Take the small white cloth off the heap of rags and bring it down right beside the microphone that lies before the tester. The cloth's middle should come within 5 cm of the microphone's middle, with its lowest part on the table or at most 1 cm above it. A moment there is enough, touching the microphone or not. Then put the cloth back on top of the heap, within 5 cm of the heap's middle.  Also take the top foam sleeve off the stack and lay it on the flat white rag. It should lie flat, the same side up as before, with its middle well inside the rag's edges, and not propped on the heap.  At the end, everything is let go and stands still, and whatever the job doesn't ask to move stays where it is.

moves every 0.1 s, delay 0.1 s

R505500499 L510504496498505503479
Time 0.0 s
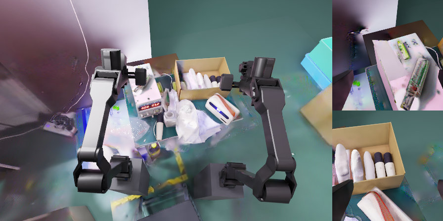C562 R576648367507566574600499492087 L460644375505566575600499494087

R511501499 L520509493495510507480
R518500498 L535516488492518512493
R521500498 L545519484490523516508
R524501497 L551522482488525518500
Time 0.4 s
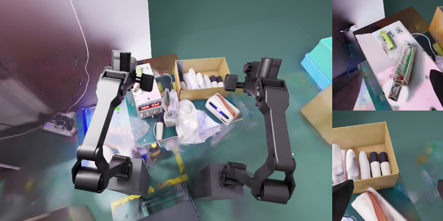C562 R581648367507567574600499491086 L471649371510572568597510476066

R526499497 L552522482488526518500
R524500497 L552522481488527518500
R520500498 L552522481488527518500
R513500499 L552523481488526518500
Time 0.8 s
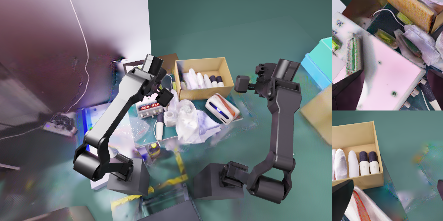C562 R591648365507567574600500491086 L492658363512585551576526440065

R510500500 L551523481488526518500
R504499500 L548521483489525517500
L545519484489523516500
L532514489492517512500
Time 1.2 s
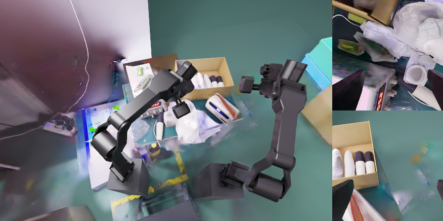C562 R594649365507567574600500491086 L512667354505594534542528414065

L522509492495512508500
L509503498498505503500
L503501499
hold
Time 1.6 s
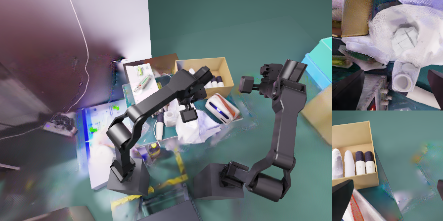C562 R594648365507567574600500491086 L519671351500596527527526407065

hold
hold
L504506501497492498495
L508513502494485496495
L513521503491475494500
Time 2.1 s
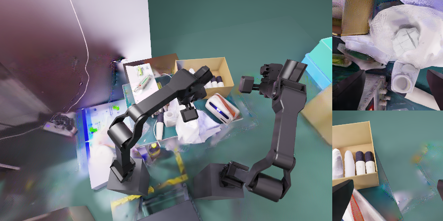C562 R594648365507567574600500491086 L520672352500597525533524409059

L516526504489470492500
L513526504492476494500
L509524504495485496500
L505522504498494498500
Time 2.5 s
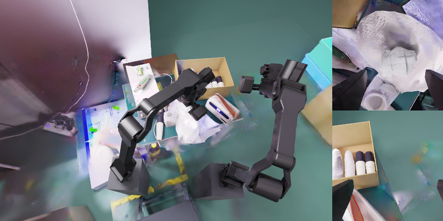C562 R594648365507567574600500491086 L525682353501599513563510423060

L502522504
L500514502500500500460
L500505501500500500460
L500500500500500500464
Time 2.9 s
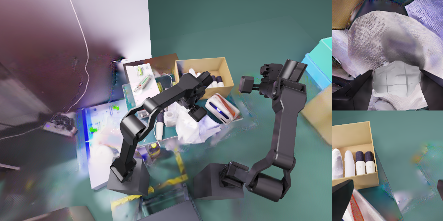C562 R594648365507567574600500491086 L526689354502599512566508425040

L501500500500500500475
L501499501500500500476
L501499500500500500476
L500500500500500500477
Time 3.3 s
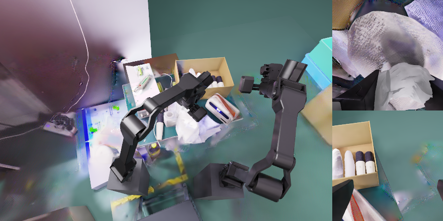C562 R594648365507567574600500491086 L526689354502599512566508425030

L500500500500500500483
L500500500500500500493
L500500500500500500492
L500500500500500500492
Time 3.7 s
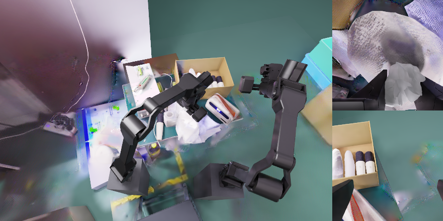C562 R594648365507567574600500491086 L526689354502599512566508425018

hold
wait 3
L496487497
L492474494501501501490
L472476486507512503490
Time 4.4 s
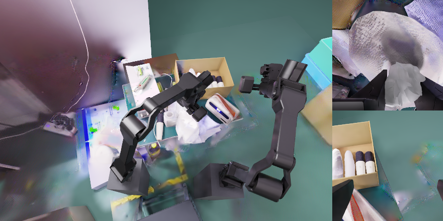C562 R594648365507567574600500491086 L526686353502599512566508425018

L453488479511522506490
L441499475515529508494
L437501475516531509500
L436503473516531510500
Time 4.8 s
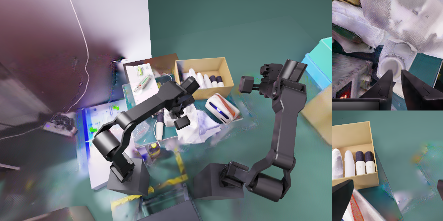C562 R594648365507567574600500491086 L507681345500596527540525412009

L500500500500500500500
L500500500500500500500
L495499498502502500500
L486503495503507503500
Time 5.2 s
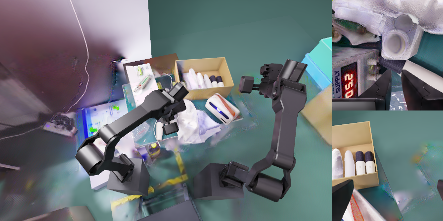C562 R594648365507567574600500491086 L499681342501594533527532409010

L501498501
hold
hold
hold
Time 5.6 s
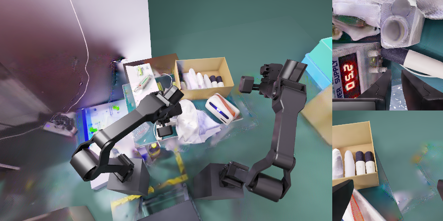C562 R594648365507567574600500491086 L497681341501594535523534409010

hold
L510500502499499495500
L520500506499497490500
L532500510498496483500
L538501512498495480500
L541501513498494478500
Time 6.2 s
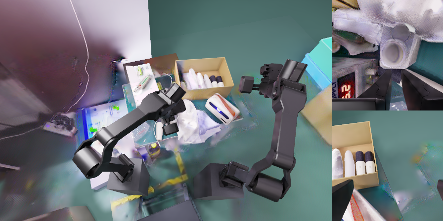C562 R594648365507567574600500491086 L505681344514593534532528409010

L542501512498494478500
L541501513498494478500
L542501513498494478500
L538501512498495480500
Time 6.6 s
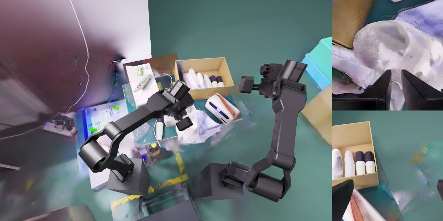C562 R594648365507567574600500491086 L522682349539586533546513412010

L535503511498496482500
L527507510499497489500
L521512509499499495500
L515513507
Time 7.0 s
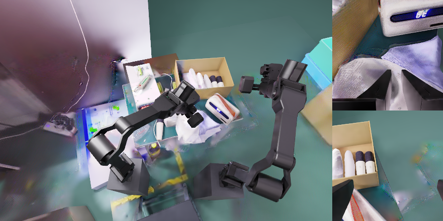C562 R594648365507567574600500491086 L535684352554577533552501415010

L511511507
L506505504
L502502501
hold
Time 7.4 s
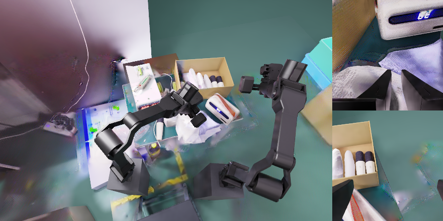C562 R594648365507567574600500491086 L539688354555577533552500414010

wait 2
L500502501
L500504501
L500504500
L500505499
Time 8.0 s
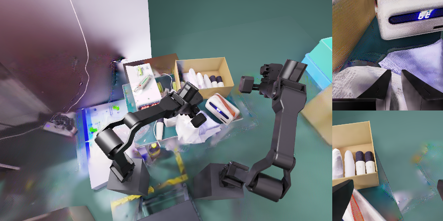C562 R594648365507567574600500491086 L539688354555577533552500414010

L501505499
L500504500
L500504500
L500505500
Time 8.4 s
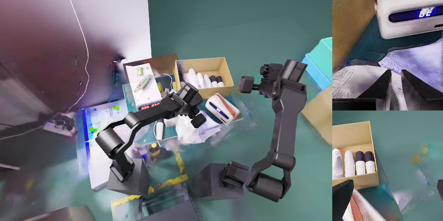C562 R594648365507567574600500491086 L539690354555577533552500414010

L500505499
L500500500
L500500500
hold
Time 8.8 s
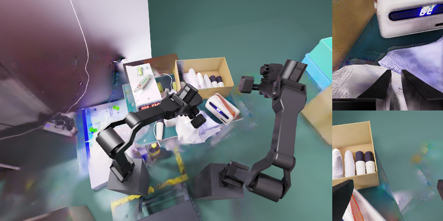C562 R594648365507567574600500491086 L539690354555577533552500414010

hold
hold
hold
L500501500500500500540
L500501500500500500540
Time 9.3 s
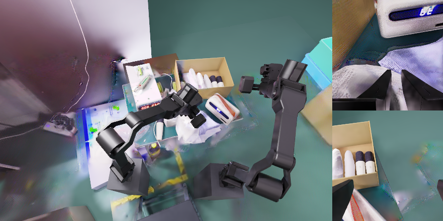C562 R594648365507567574600500491086 L539690354555577533552500414017

L499501500500500500533
L499501501500499500511
L498501501
L498501500
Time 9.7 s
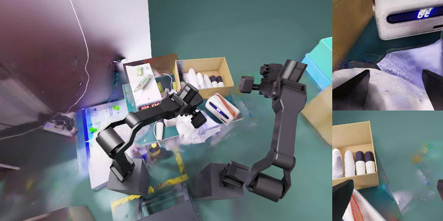C562 R594648365507567574600500491086 L540690354556576533551500414053

L498502501
hold
hold
hold
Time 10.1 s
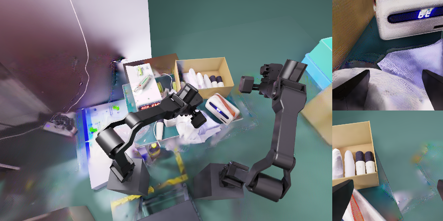C562 R594648365507567574600500491086 L540690354556576533551500414053

hold
L499488500498501504500
L498474499495501507500
L489469495493502516508
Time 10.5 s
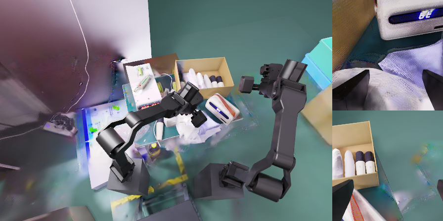C562 R594648365507567574600500491086 L539688354553579531551500414054

L482472490491504523508
L474479486490505530500
L472483485490505531500
L479488488493504524500
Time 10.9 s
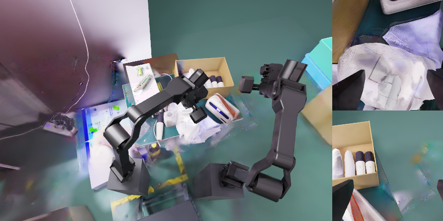C562 R594648365507567574600500491086 L531678351524595519546506412063

L485492492495503516500
L494496496498502507500
L499497499
L502499500
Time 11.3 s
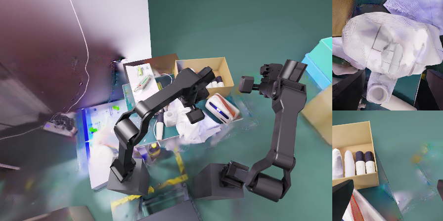C562 R594648365507567574600500491086 L525676348504599512541509409063

hold
L501499499
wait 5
L499510503499505500489
L498520505499511500489
L499526505498511500500
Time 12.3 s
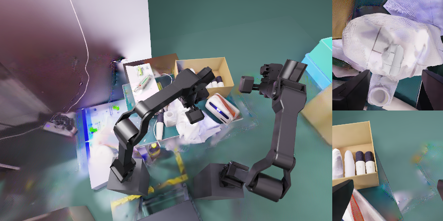C562 R594648365507567574600500491086 L525678349505599512537509408051

L501525504499507499500
L502522502499503499500
L501520502
L501510502500500500467
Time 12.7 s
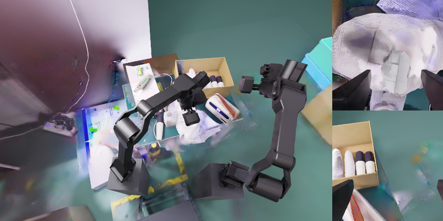C562 R594648365507567574600500491086 L525687350507599510529508405051

L501504501500500500467
L501501499500500500480
L500500500
hold
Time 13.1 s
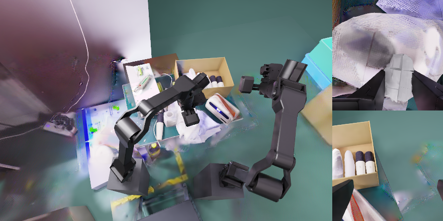C562 R594648365507567574600500491086 L525689350507599510529508405022

hold
L500500500500500500506
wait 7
L498489498
L496478496
L481477491505504501500
L467484487508507503500
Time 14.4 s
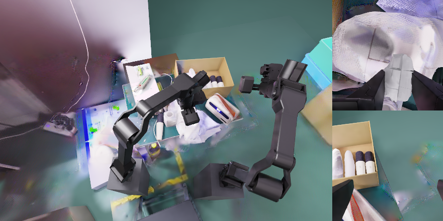C562 R594648365507567574600500491086 L523684349507599511528508404022

L455494485512509504500
L451499484514510504500
L448503483515511505500
L448503483515511505500
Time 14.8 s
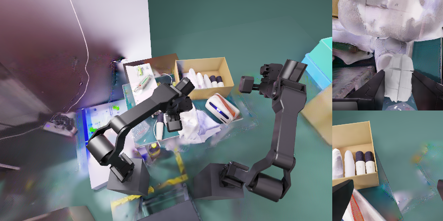C562 R594648365507567574600500491086 L506681343505596526515525404022

L450505484514510505500
L453506485513509504500
L469520489509507503500
L483532494505504502500
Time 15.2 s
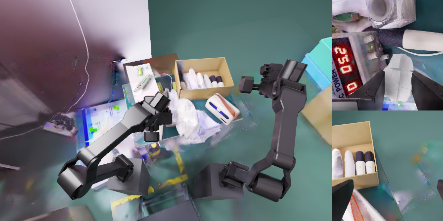C562 R594648365507567574600500491086 L486683337505590543500543410022

L494531498
L497523500
L500512500
L500504500
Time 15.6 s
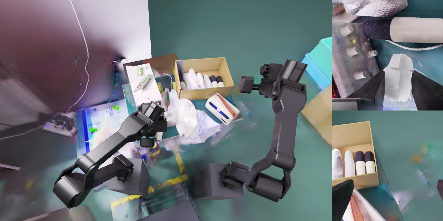C562 R594648365507567574600500491086 L483694336505589546498546411022

hold
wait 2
L500515500
L500530501499501500500
L500534500
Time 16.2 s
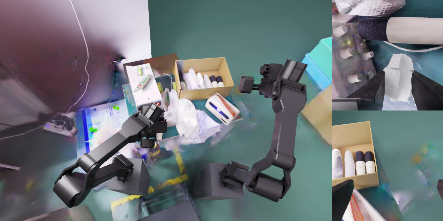C562 R594648365507567574600500491086 L483698336505589545498546411022

L500529500
L500516500
L500505500
hold
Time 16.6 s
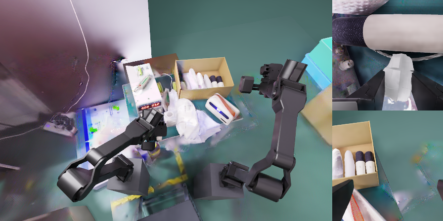C562 R594648365507567574600500491086 L483707336506589545497545411022

hold
L500502501
L500503501
L500505500
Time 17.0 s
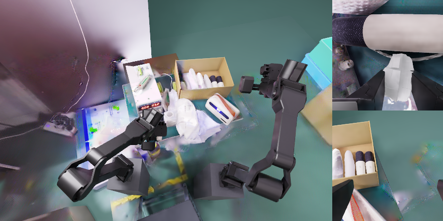C562 R594648365507567574600500491086 L483707336506589545497545411022

L500505499
L500500500
L500500500
hold
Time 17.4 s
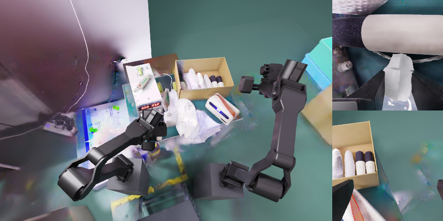C562 R594648365507567574600500491086 L484708337506589545497545411022

hold
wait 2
L500486499
L499472499
L499454499
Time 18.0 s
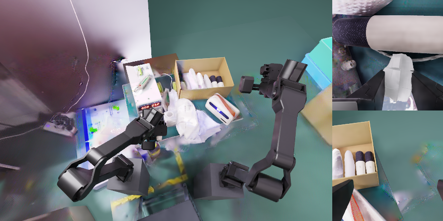C562 R594648365507567574600500491086 L483705336506589545497545411022

L499443499
L508445503499498499500
L517455505496496498500
L535472511491493497500
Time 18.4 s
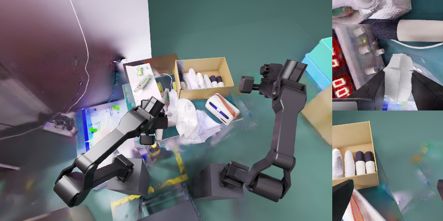C562 R594648365507567574600500491086 L485685337505590543498543410022

L547486516488490496500
L557495519486489495500
L560497519485489495500
L560498519485488495500
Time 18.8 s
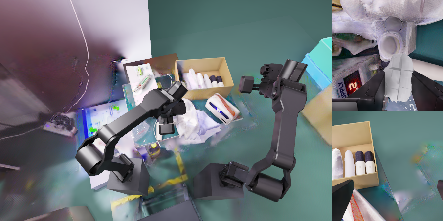C562 R594648365507567574600500491086 L505679343505596528513528405022

L559498519485488495500
L543506514489492497500
L528512509493495498500
L512519504497498499500
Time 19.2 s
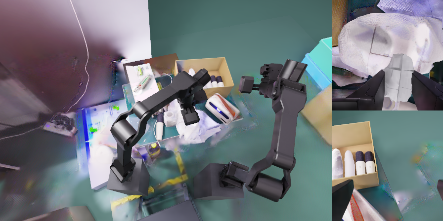C562 R594648365507567574600500491086 L525681349507599512527509404022

L504521502
L500514501
L500505500
hold
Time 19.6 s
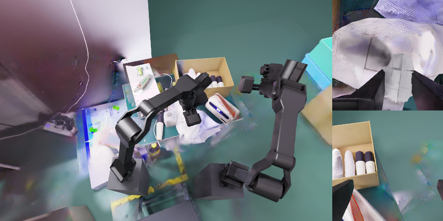C562 R594648365507567574600500491086 L527688349507599510528508404022

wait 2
L500501500
L500503501
L500502501
L500503501500499501500
L500505500
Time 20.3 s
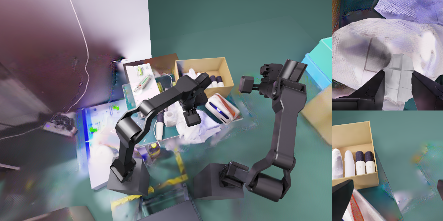C562 R594648365507567574600500491086 L527688350507599510528508404022

L500503500
hold
hold
hold
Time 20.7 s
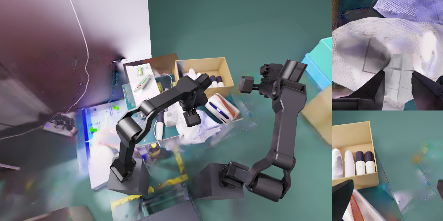C562 R594648365507567574600500491086 L527689350507599510528508404022

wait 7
L500500500500500500530
L500501501500500500530
L500501500500500500519
hold
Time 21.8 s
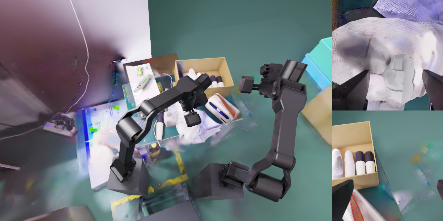C562 R594648365507567574600500491086 L527689350507599510528508404053

hold
hold
hold
hold
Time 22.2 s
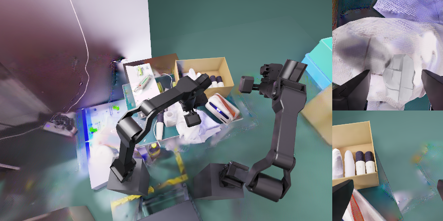C562 R594648365507567574600500491086 L527689350507599510528508404052

hold
L499488499
L497477498
L493469509501502496528
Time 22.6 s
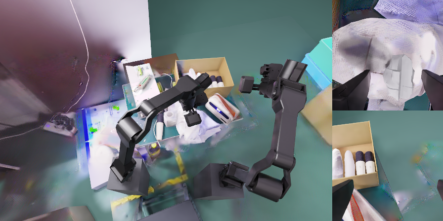C562 R594648365507567574600500491086 L527687349507599510528508404052

L488470520501503493528
L482476537502505488516
L479483546502506486500
L480502549498504488500
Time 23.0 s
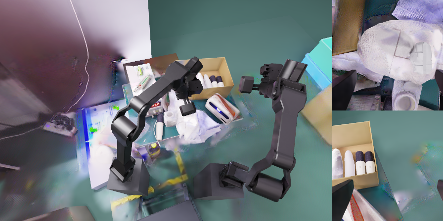C562 R594648365507567574600500491086 L521676360518598511525506403080

L483517546494502491500
L486530540491500493500
L487533536491499494500
L491526526493500496500
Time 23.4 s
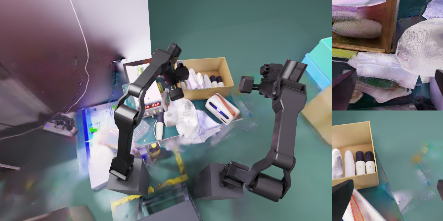C562 R594648365507567574600500491086 L514684377531595502523494403080

L494517518496500497500
L498507508
L500503503
hold
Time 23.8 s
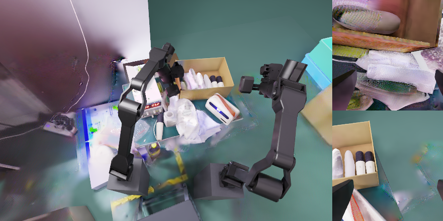C562 R594648365507567574600500491086 L512690383534594497524488404080

hold
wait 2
L497511502497501500490
L494521503494502500490
L493528503493503500500
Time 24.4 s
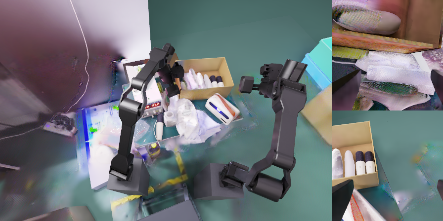C562 R594648365507567574600500491086 L512693384534594494523486404069

L493529504494502500500
L497525501495502500500
L499520501497501500500
L500510500
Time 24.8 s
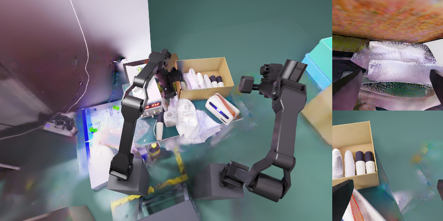C562 R594648365507567574600500491086 L509703385533593486520478405069

L500504500
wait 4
L500501500
L500503500
L501504499500501499500
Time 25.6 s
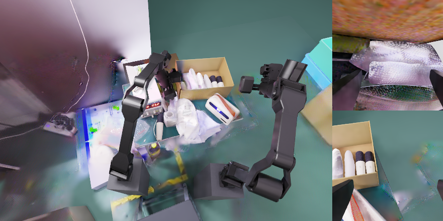C562 R594648365507567574600500491086 L510705385533593485520478405069

L500503499
hold
hold
hold
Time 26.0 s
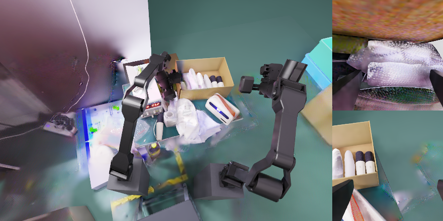C562 R594648365507567574600500491086 L510707384534593485519477405069

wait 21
L501499496498499500500
L503499491497499500500
L502500488497500500495
L502501488498500500495
L502500489498500500494
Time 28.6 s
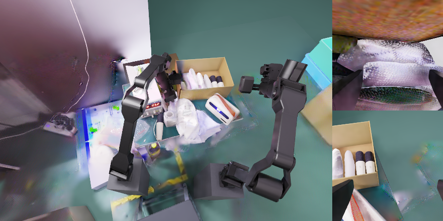C562 R594648365507567574600500491086 L510706381534592482520475405064

L502500489
L502500490499500501495
L501501491
L501501493
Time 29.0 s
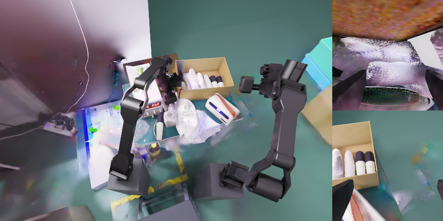C562 R594648365507567574600500491086 L511706377534592481520474406059

L500501493
L502501494
L502502494
L501499493
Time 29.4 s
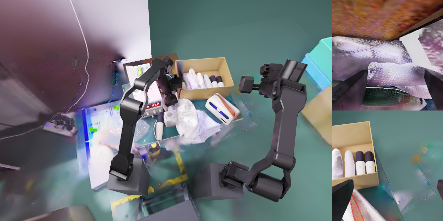C562 R594648365507567574600500491086 L511706375533592481520474406059

L500496493
L500492493
L500489494
L500493496
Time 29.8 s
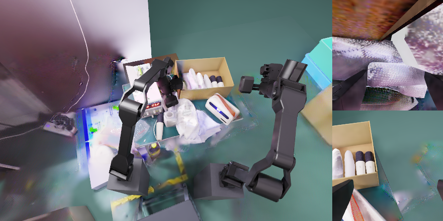C562 R594648365507567574600500491086 L512704373534592482520474405059

L499498498
hold
hold
hold
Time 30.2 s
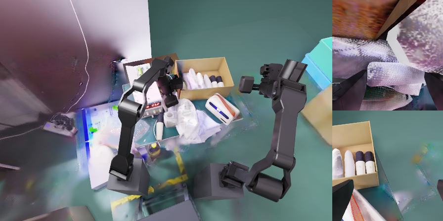C562 R594648365507567574600500491086 L512702372533592481520474406059

L500495496
L499490491499501501500
L500486489
L500486489
L500486488
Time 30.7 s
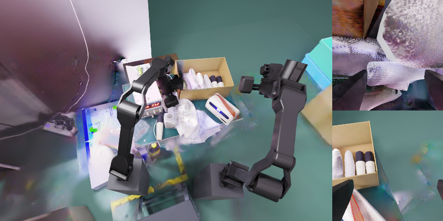C562 R594648365507567574600500491086 L511698368533592480519473406059

L500487488
L501487488
L501487488
L501491493500500500460
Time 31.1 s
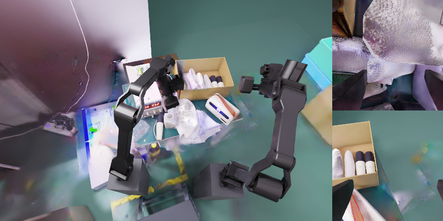C562 R594648365507567574600500491086 L511693364532592480519473406059

L500495498499500500460
L500496502500500500460
L499495503500500500478
L499494504500500499494
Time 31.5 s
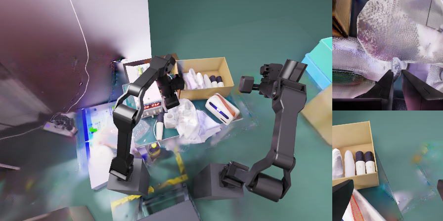C562 R594648365507567574600500491086 L512690363532592480519473406006

L499495505500500500494
L499496505500500500495
L500497503
L499498501
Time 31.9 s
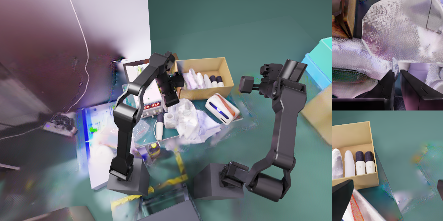C562 R594648365507567574600500491086 L511688364533592480519472406004

hold
hold
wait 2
R489504498504496501483 L499490500501496500497
R477507497508492501483 L497479499502493499497
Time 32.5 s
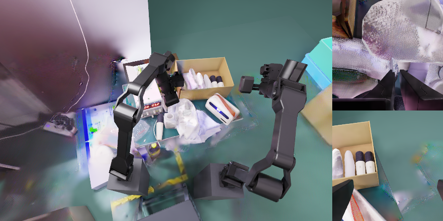C562 R594649365506566575600500491081 L511688364533592480519472406004

R459513495514486502494 L495463502504489498497
R448514494518483503509 L493453503505486497497
R441517492520481504500 L491448511506481496497
R439517491521480504500 L490447518506478496497
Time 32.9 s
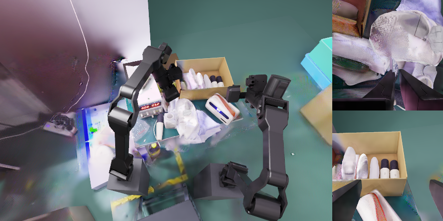C562 R577653364489549586599503511070 L509673366538592491534477409004

R439518491521479504500 L490452522506479496497
R439518491521480504500 L491456521505480496497
R439517491522480503500 L494469515504486497497
R438516490522480503500 L495478510503490498497
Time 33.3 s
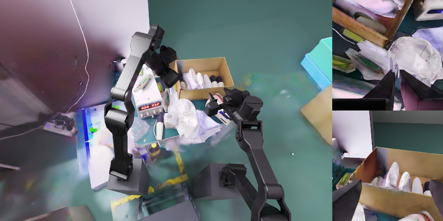C562 R551660361462521590592500539070 L505654375543590509557481420004

R440516490521480503500 L498491505501495499497
R440517491521480504500 L499497502
R449516503515486503500
R457514514509492502500
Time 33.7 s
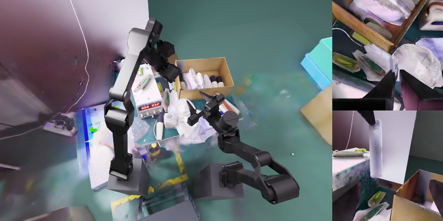C562 R527666359438494578579489561070 L505651377543589514562482424004

R471510520504497500500
R481507517
R492503509
R498501503
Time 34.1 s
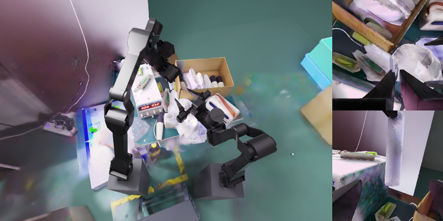C562 R516670365434490575575485564070 L505651377543589514562482424004

hold
hold
R493498509499500502486
R484495517497500504486
R479493523497501504495
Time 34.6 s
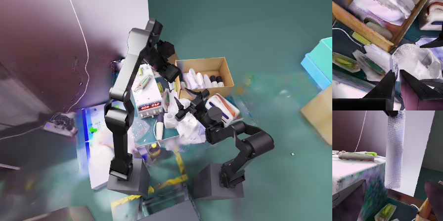C562 R514670368434490575575487564055 L505651377543589514562482424004

R478494524497501503507
R482496520
R486497517
R492499509500500500463
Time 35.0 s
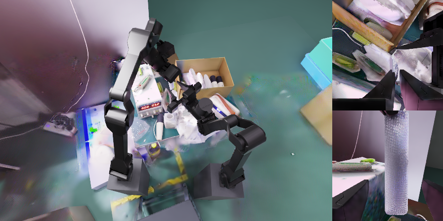C562 R506668376435490576576491564055 L505651377543589514562482424004

R498499503500500500463
R500500500500500500476
R500501500500500500495
hold
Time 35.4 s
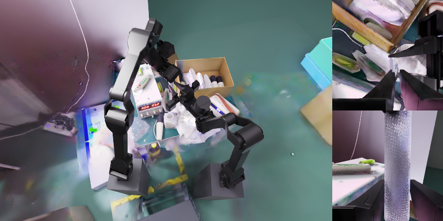C562 R505668378435490576576491564023 L505651377543589514562481424004

hold
R501500501500500500505
R500500500
hold
hold
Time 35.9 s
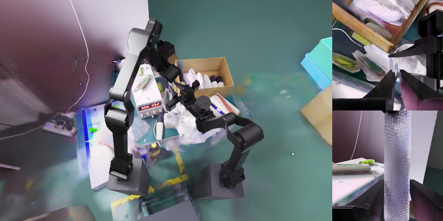C562 R505668378435490575576491564023 L505651377543589514562481424004

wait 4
L501500500500501500531
L501500500500501500531
L500500499500500500525
hold
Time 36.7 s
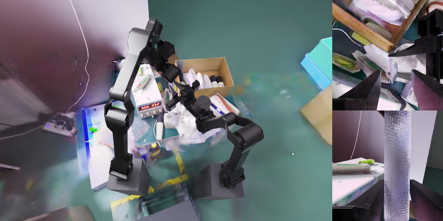C562 R505668378435490576576491564023 L505651376543589513562482424033

hold
hold
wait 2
L493493495
L485488489
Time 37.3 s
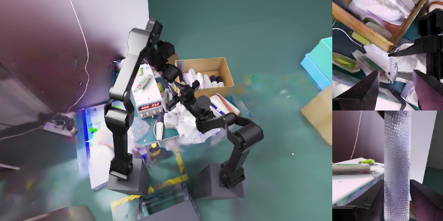C562 R505668378435490576576491564023 L504651376543589513562481424034

L474485487505492500500
L468486488509485500500
R507501495494503497500 L464490492512477500500
R514504492487506494500 L463493494514473500500
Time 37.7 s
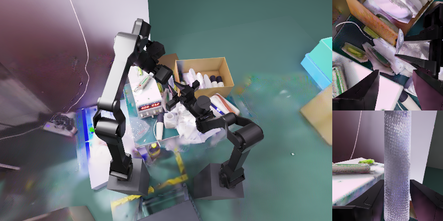C562 R505668378436491576577491564023 L494645372541588526572487432034

R525505486479511491500 L466495495515473500500
R532506482474513488500 L468494495514475500500
R536509478470514486500 L476496496510482501500
R537508478469515486500 L483497498507487501500
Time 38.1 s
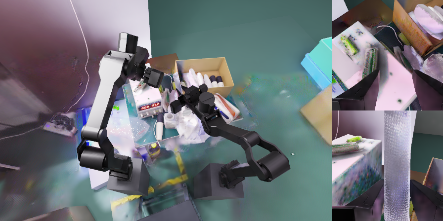C562 R516670372449523583585498553023 L481642370526580555591498459034

R540509476469515487500 L492499499503494500500
R541514473469514487500 L497500500
R543518470468514489500
R544521467468514489500
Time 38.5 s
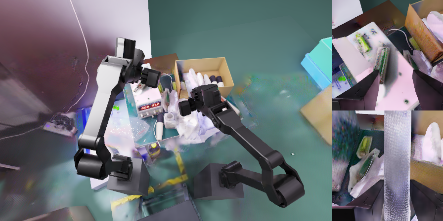C562 R532675360472565571594502535023 L477641370521577560594500467034

R545521467468514490500
R544521467468514490500
R534527473474511493500
R525534480481508494500
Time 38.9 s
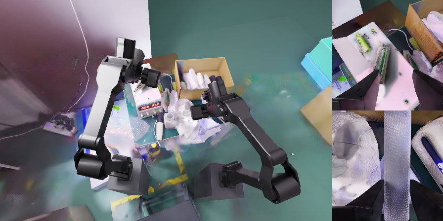C562 R549683346493592540599501515023 L477641370521577560594500467034

R512532491491504497500
R504526496497501499500
R500514500
R500505500
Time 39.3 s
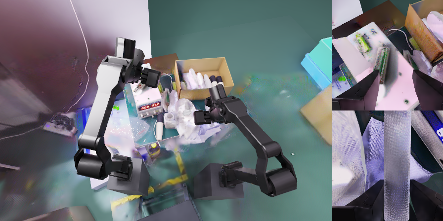C562 R554694342498596528599499510023 L477641370521577560594500467034

hold
hold
R498511501
R496522502
R495532502
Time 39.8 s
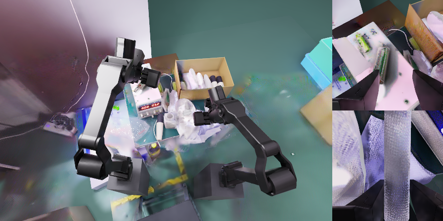C562 R553697342498596528599499511023 L477641370521577560594500467034

R496535501
R498530500
R499522500
R500511501
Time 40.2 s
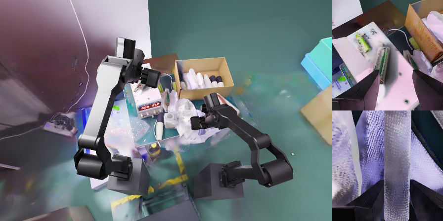C562 R552709342498596528599499511023 L477641370521577560594500467034

R500504500
hold
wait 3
R500502500
R500503500
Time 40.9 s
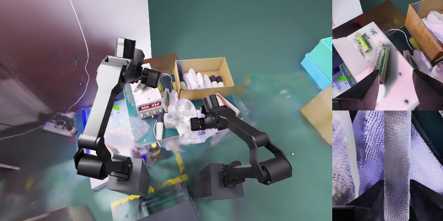C562 R552711342498596528599499511023 L477641370521577560594500467034

R500504500
R500500500
R500500500
R500500500
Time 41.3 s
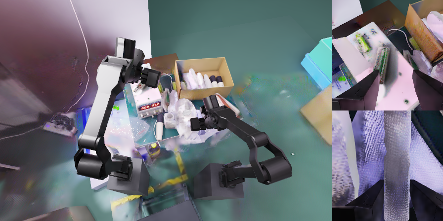C562 R552711342498596528599499511023 L477641370521577560594500467034

R501499499
R500498499
hold
R500499500500500500515
R500499501501500500515
R500500501501500500511
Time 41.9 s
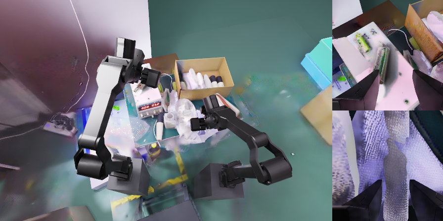C562 R552711342498596528599499511034 L477641370521577560594500467034

hold
hold
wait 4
R500485499
R500471499
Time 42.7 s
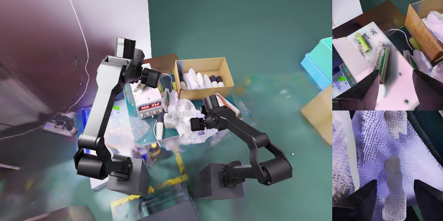C562 R552710342498596529599499511038 L477641370521577560594500467034

R503450498503501501500
R506439494507501501500
R510435490512502501500
R512438486514502501500
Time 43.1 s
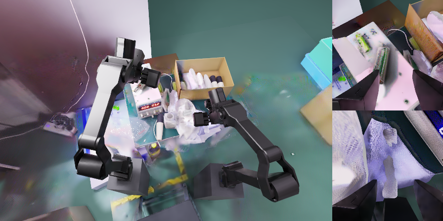C562 R553691341497594535600499510038 L477641370521577560594500467034

R510453489511502502500
R507468492508501502500
R504486496504501500500
R501495499
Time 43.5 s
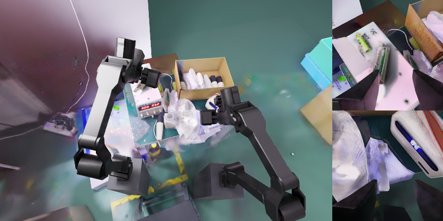C562 R557674337497588547600500507038 L477641370521577560594500467034

hold
hold
hold
hold
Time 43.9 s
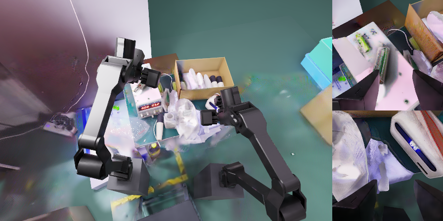C562 R557673337498588548600499507038 L477641370521577560594500467034

hold
hold
hold
hold
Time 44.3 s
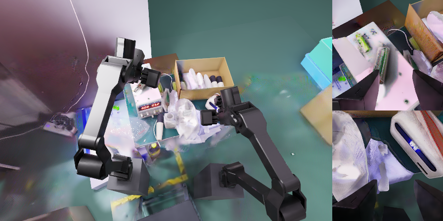C562 R557673337498588548600499507038 L477641370521577560594500467034

hold
hold
hold
hold
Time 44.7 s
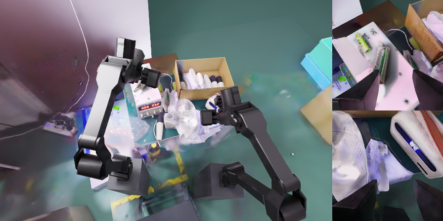C562 R557673337498588548600499507038 L477641370521577560594500467034

hold
hold
hold
hold
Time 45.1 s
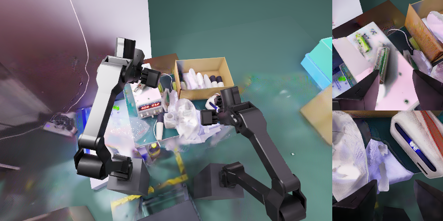C562 R557673337498588548600499507038 L477641370521577560594500467034

done
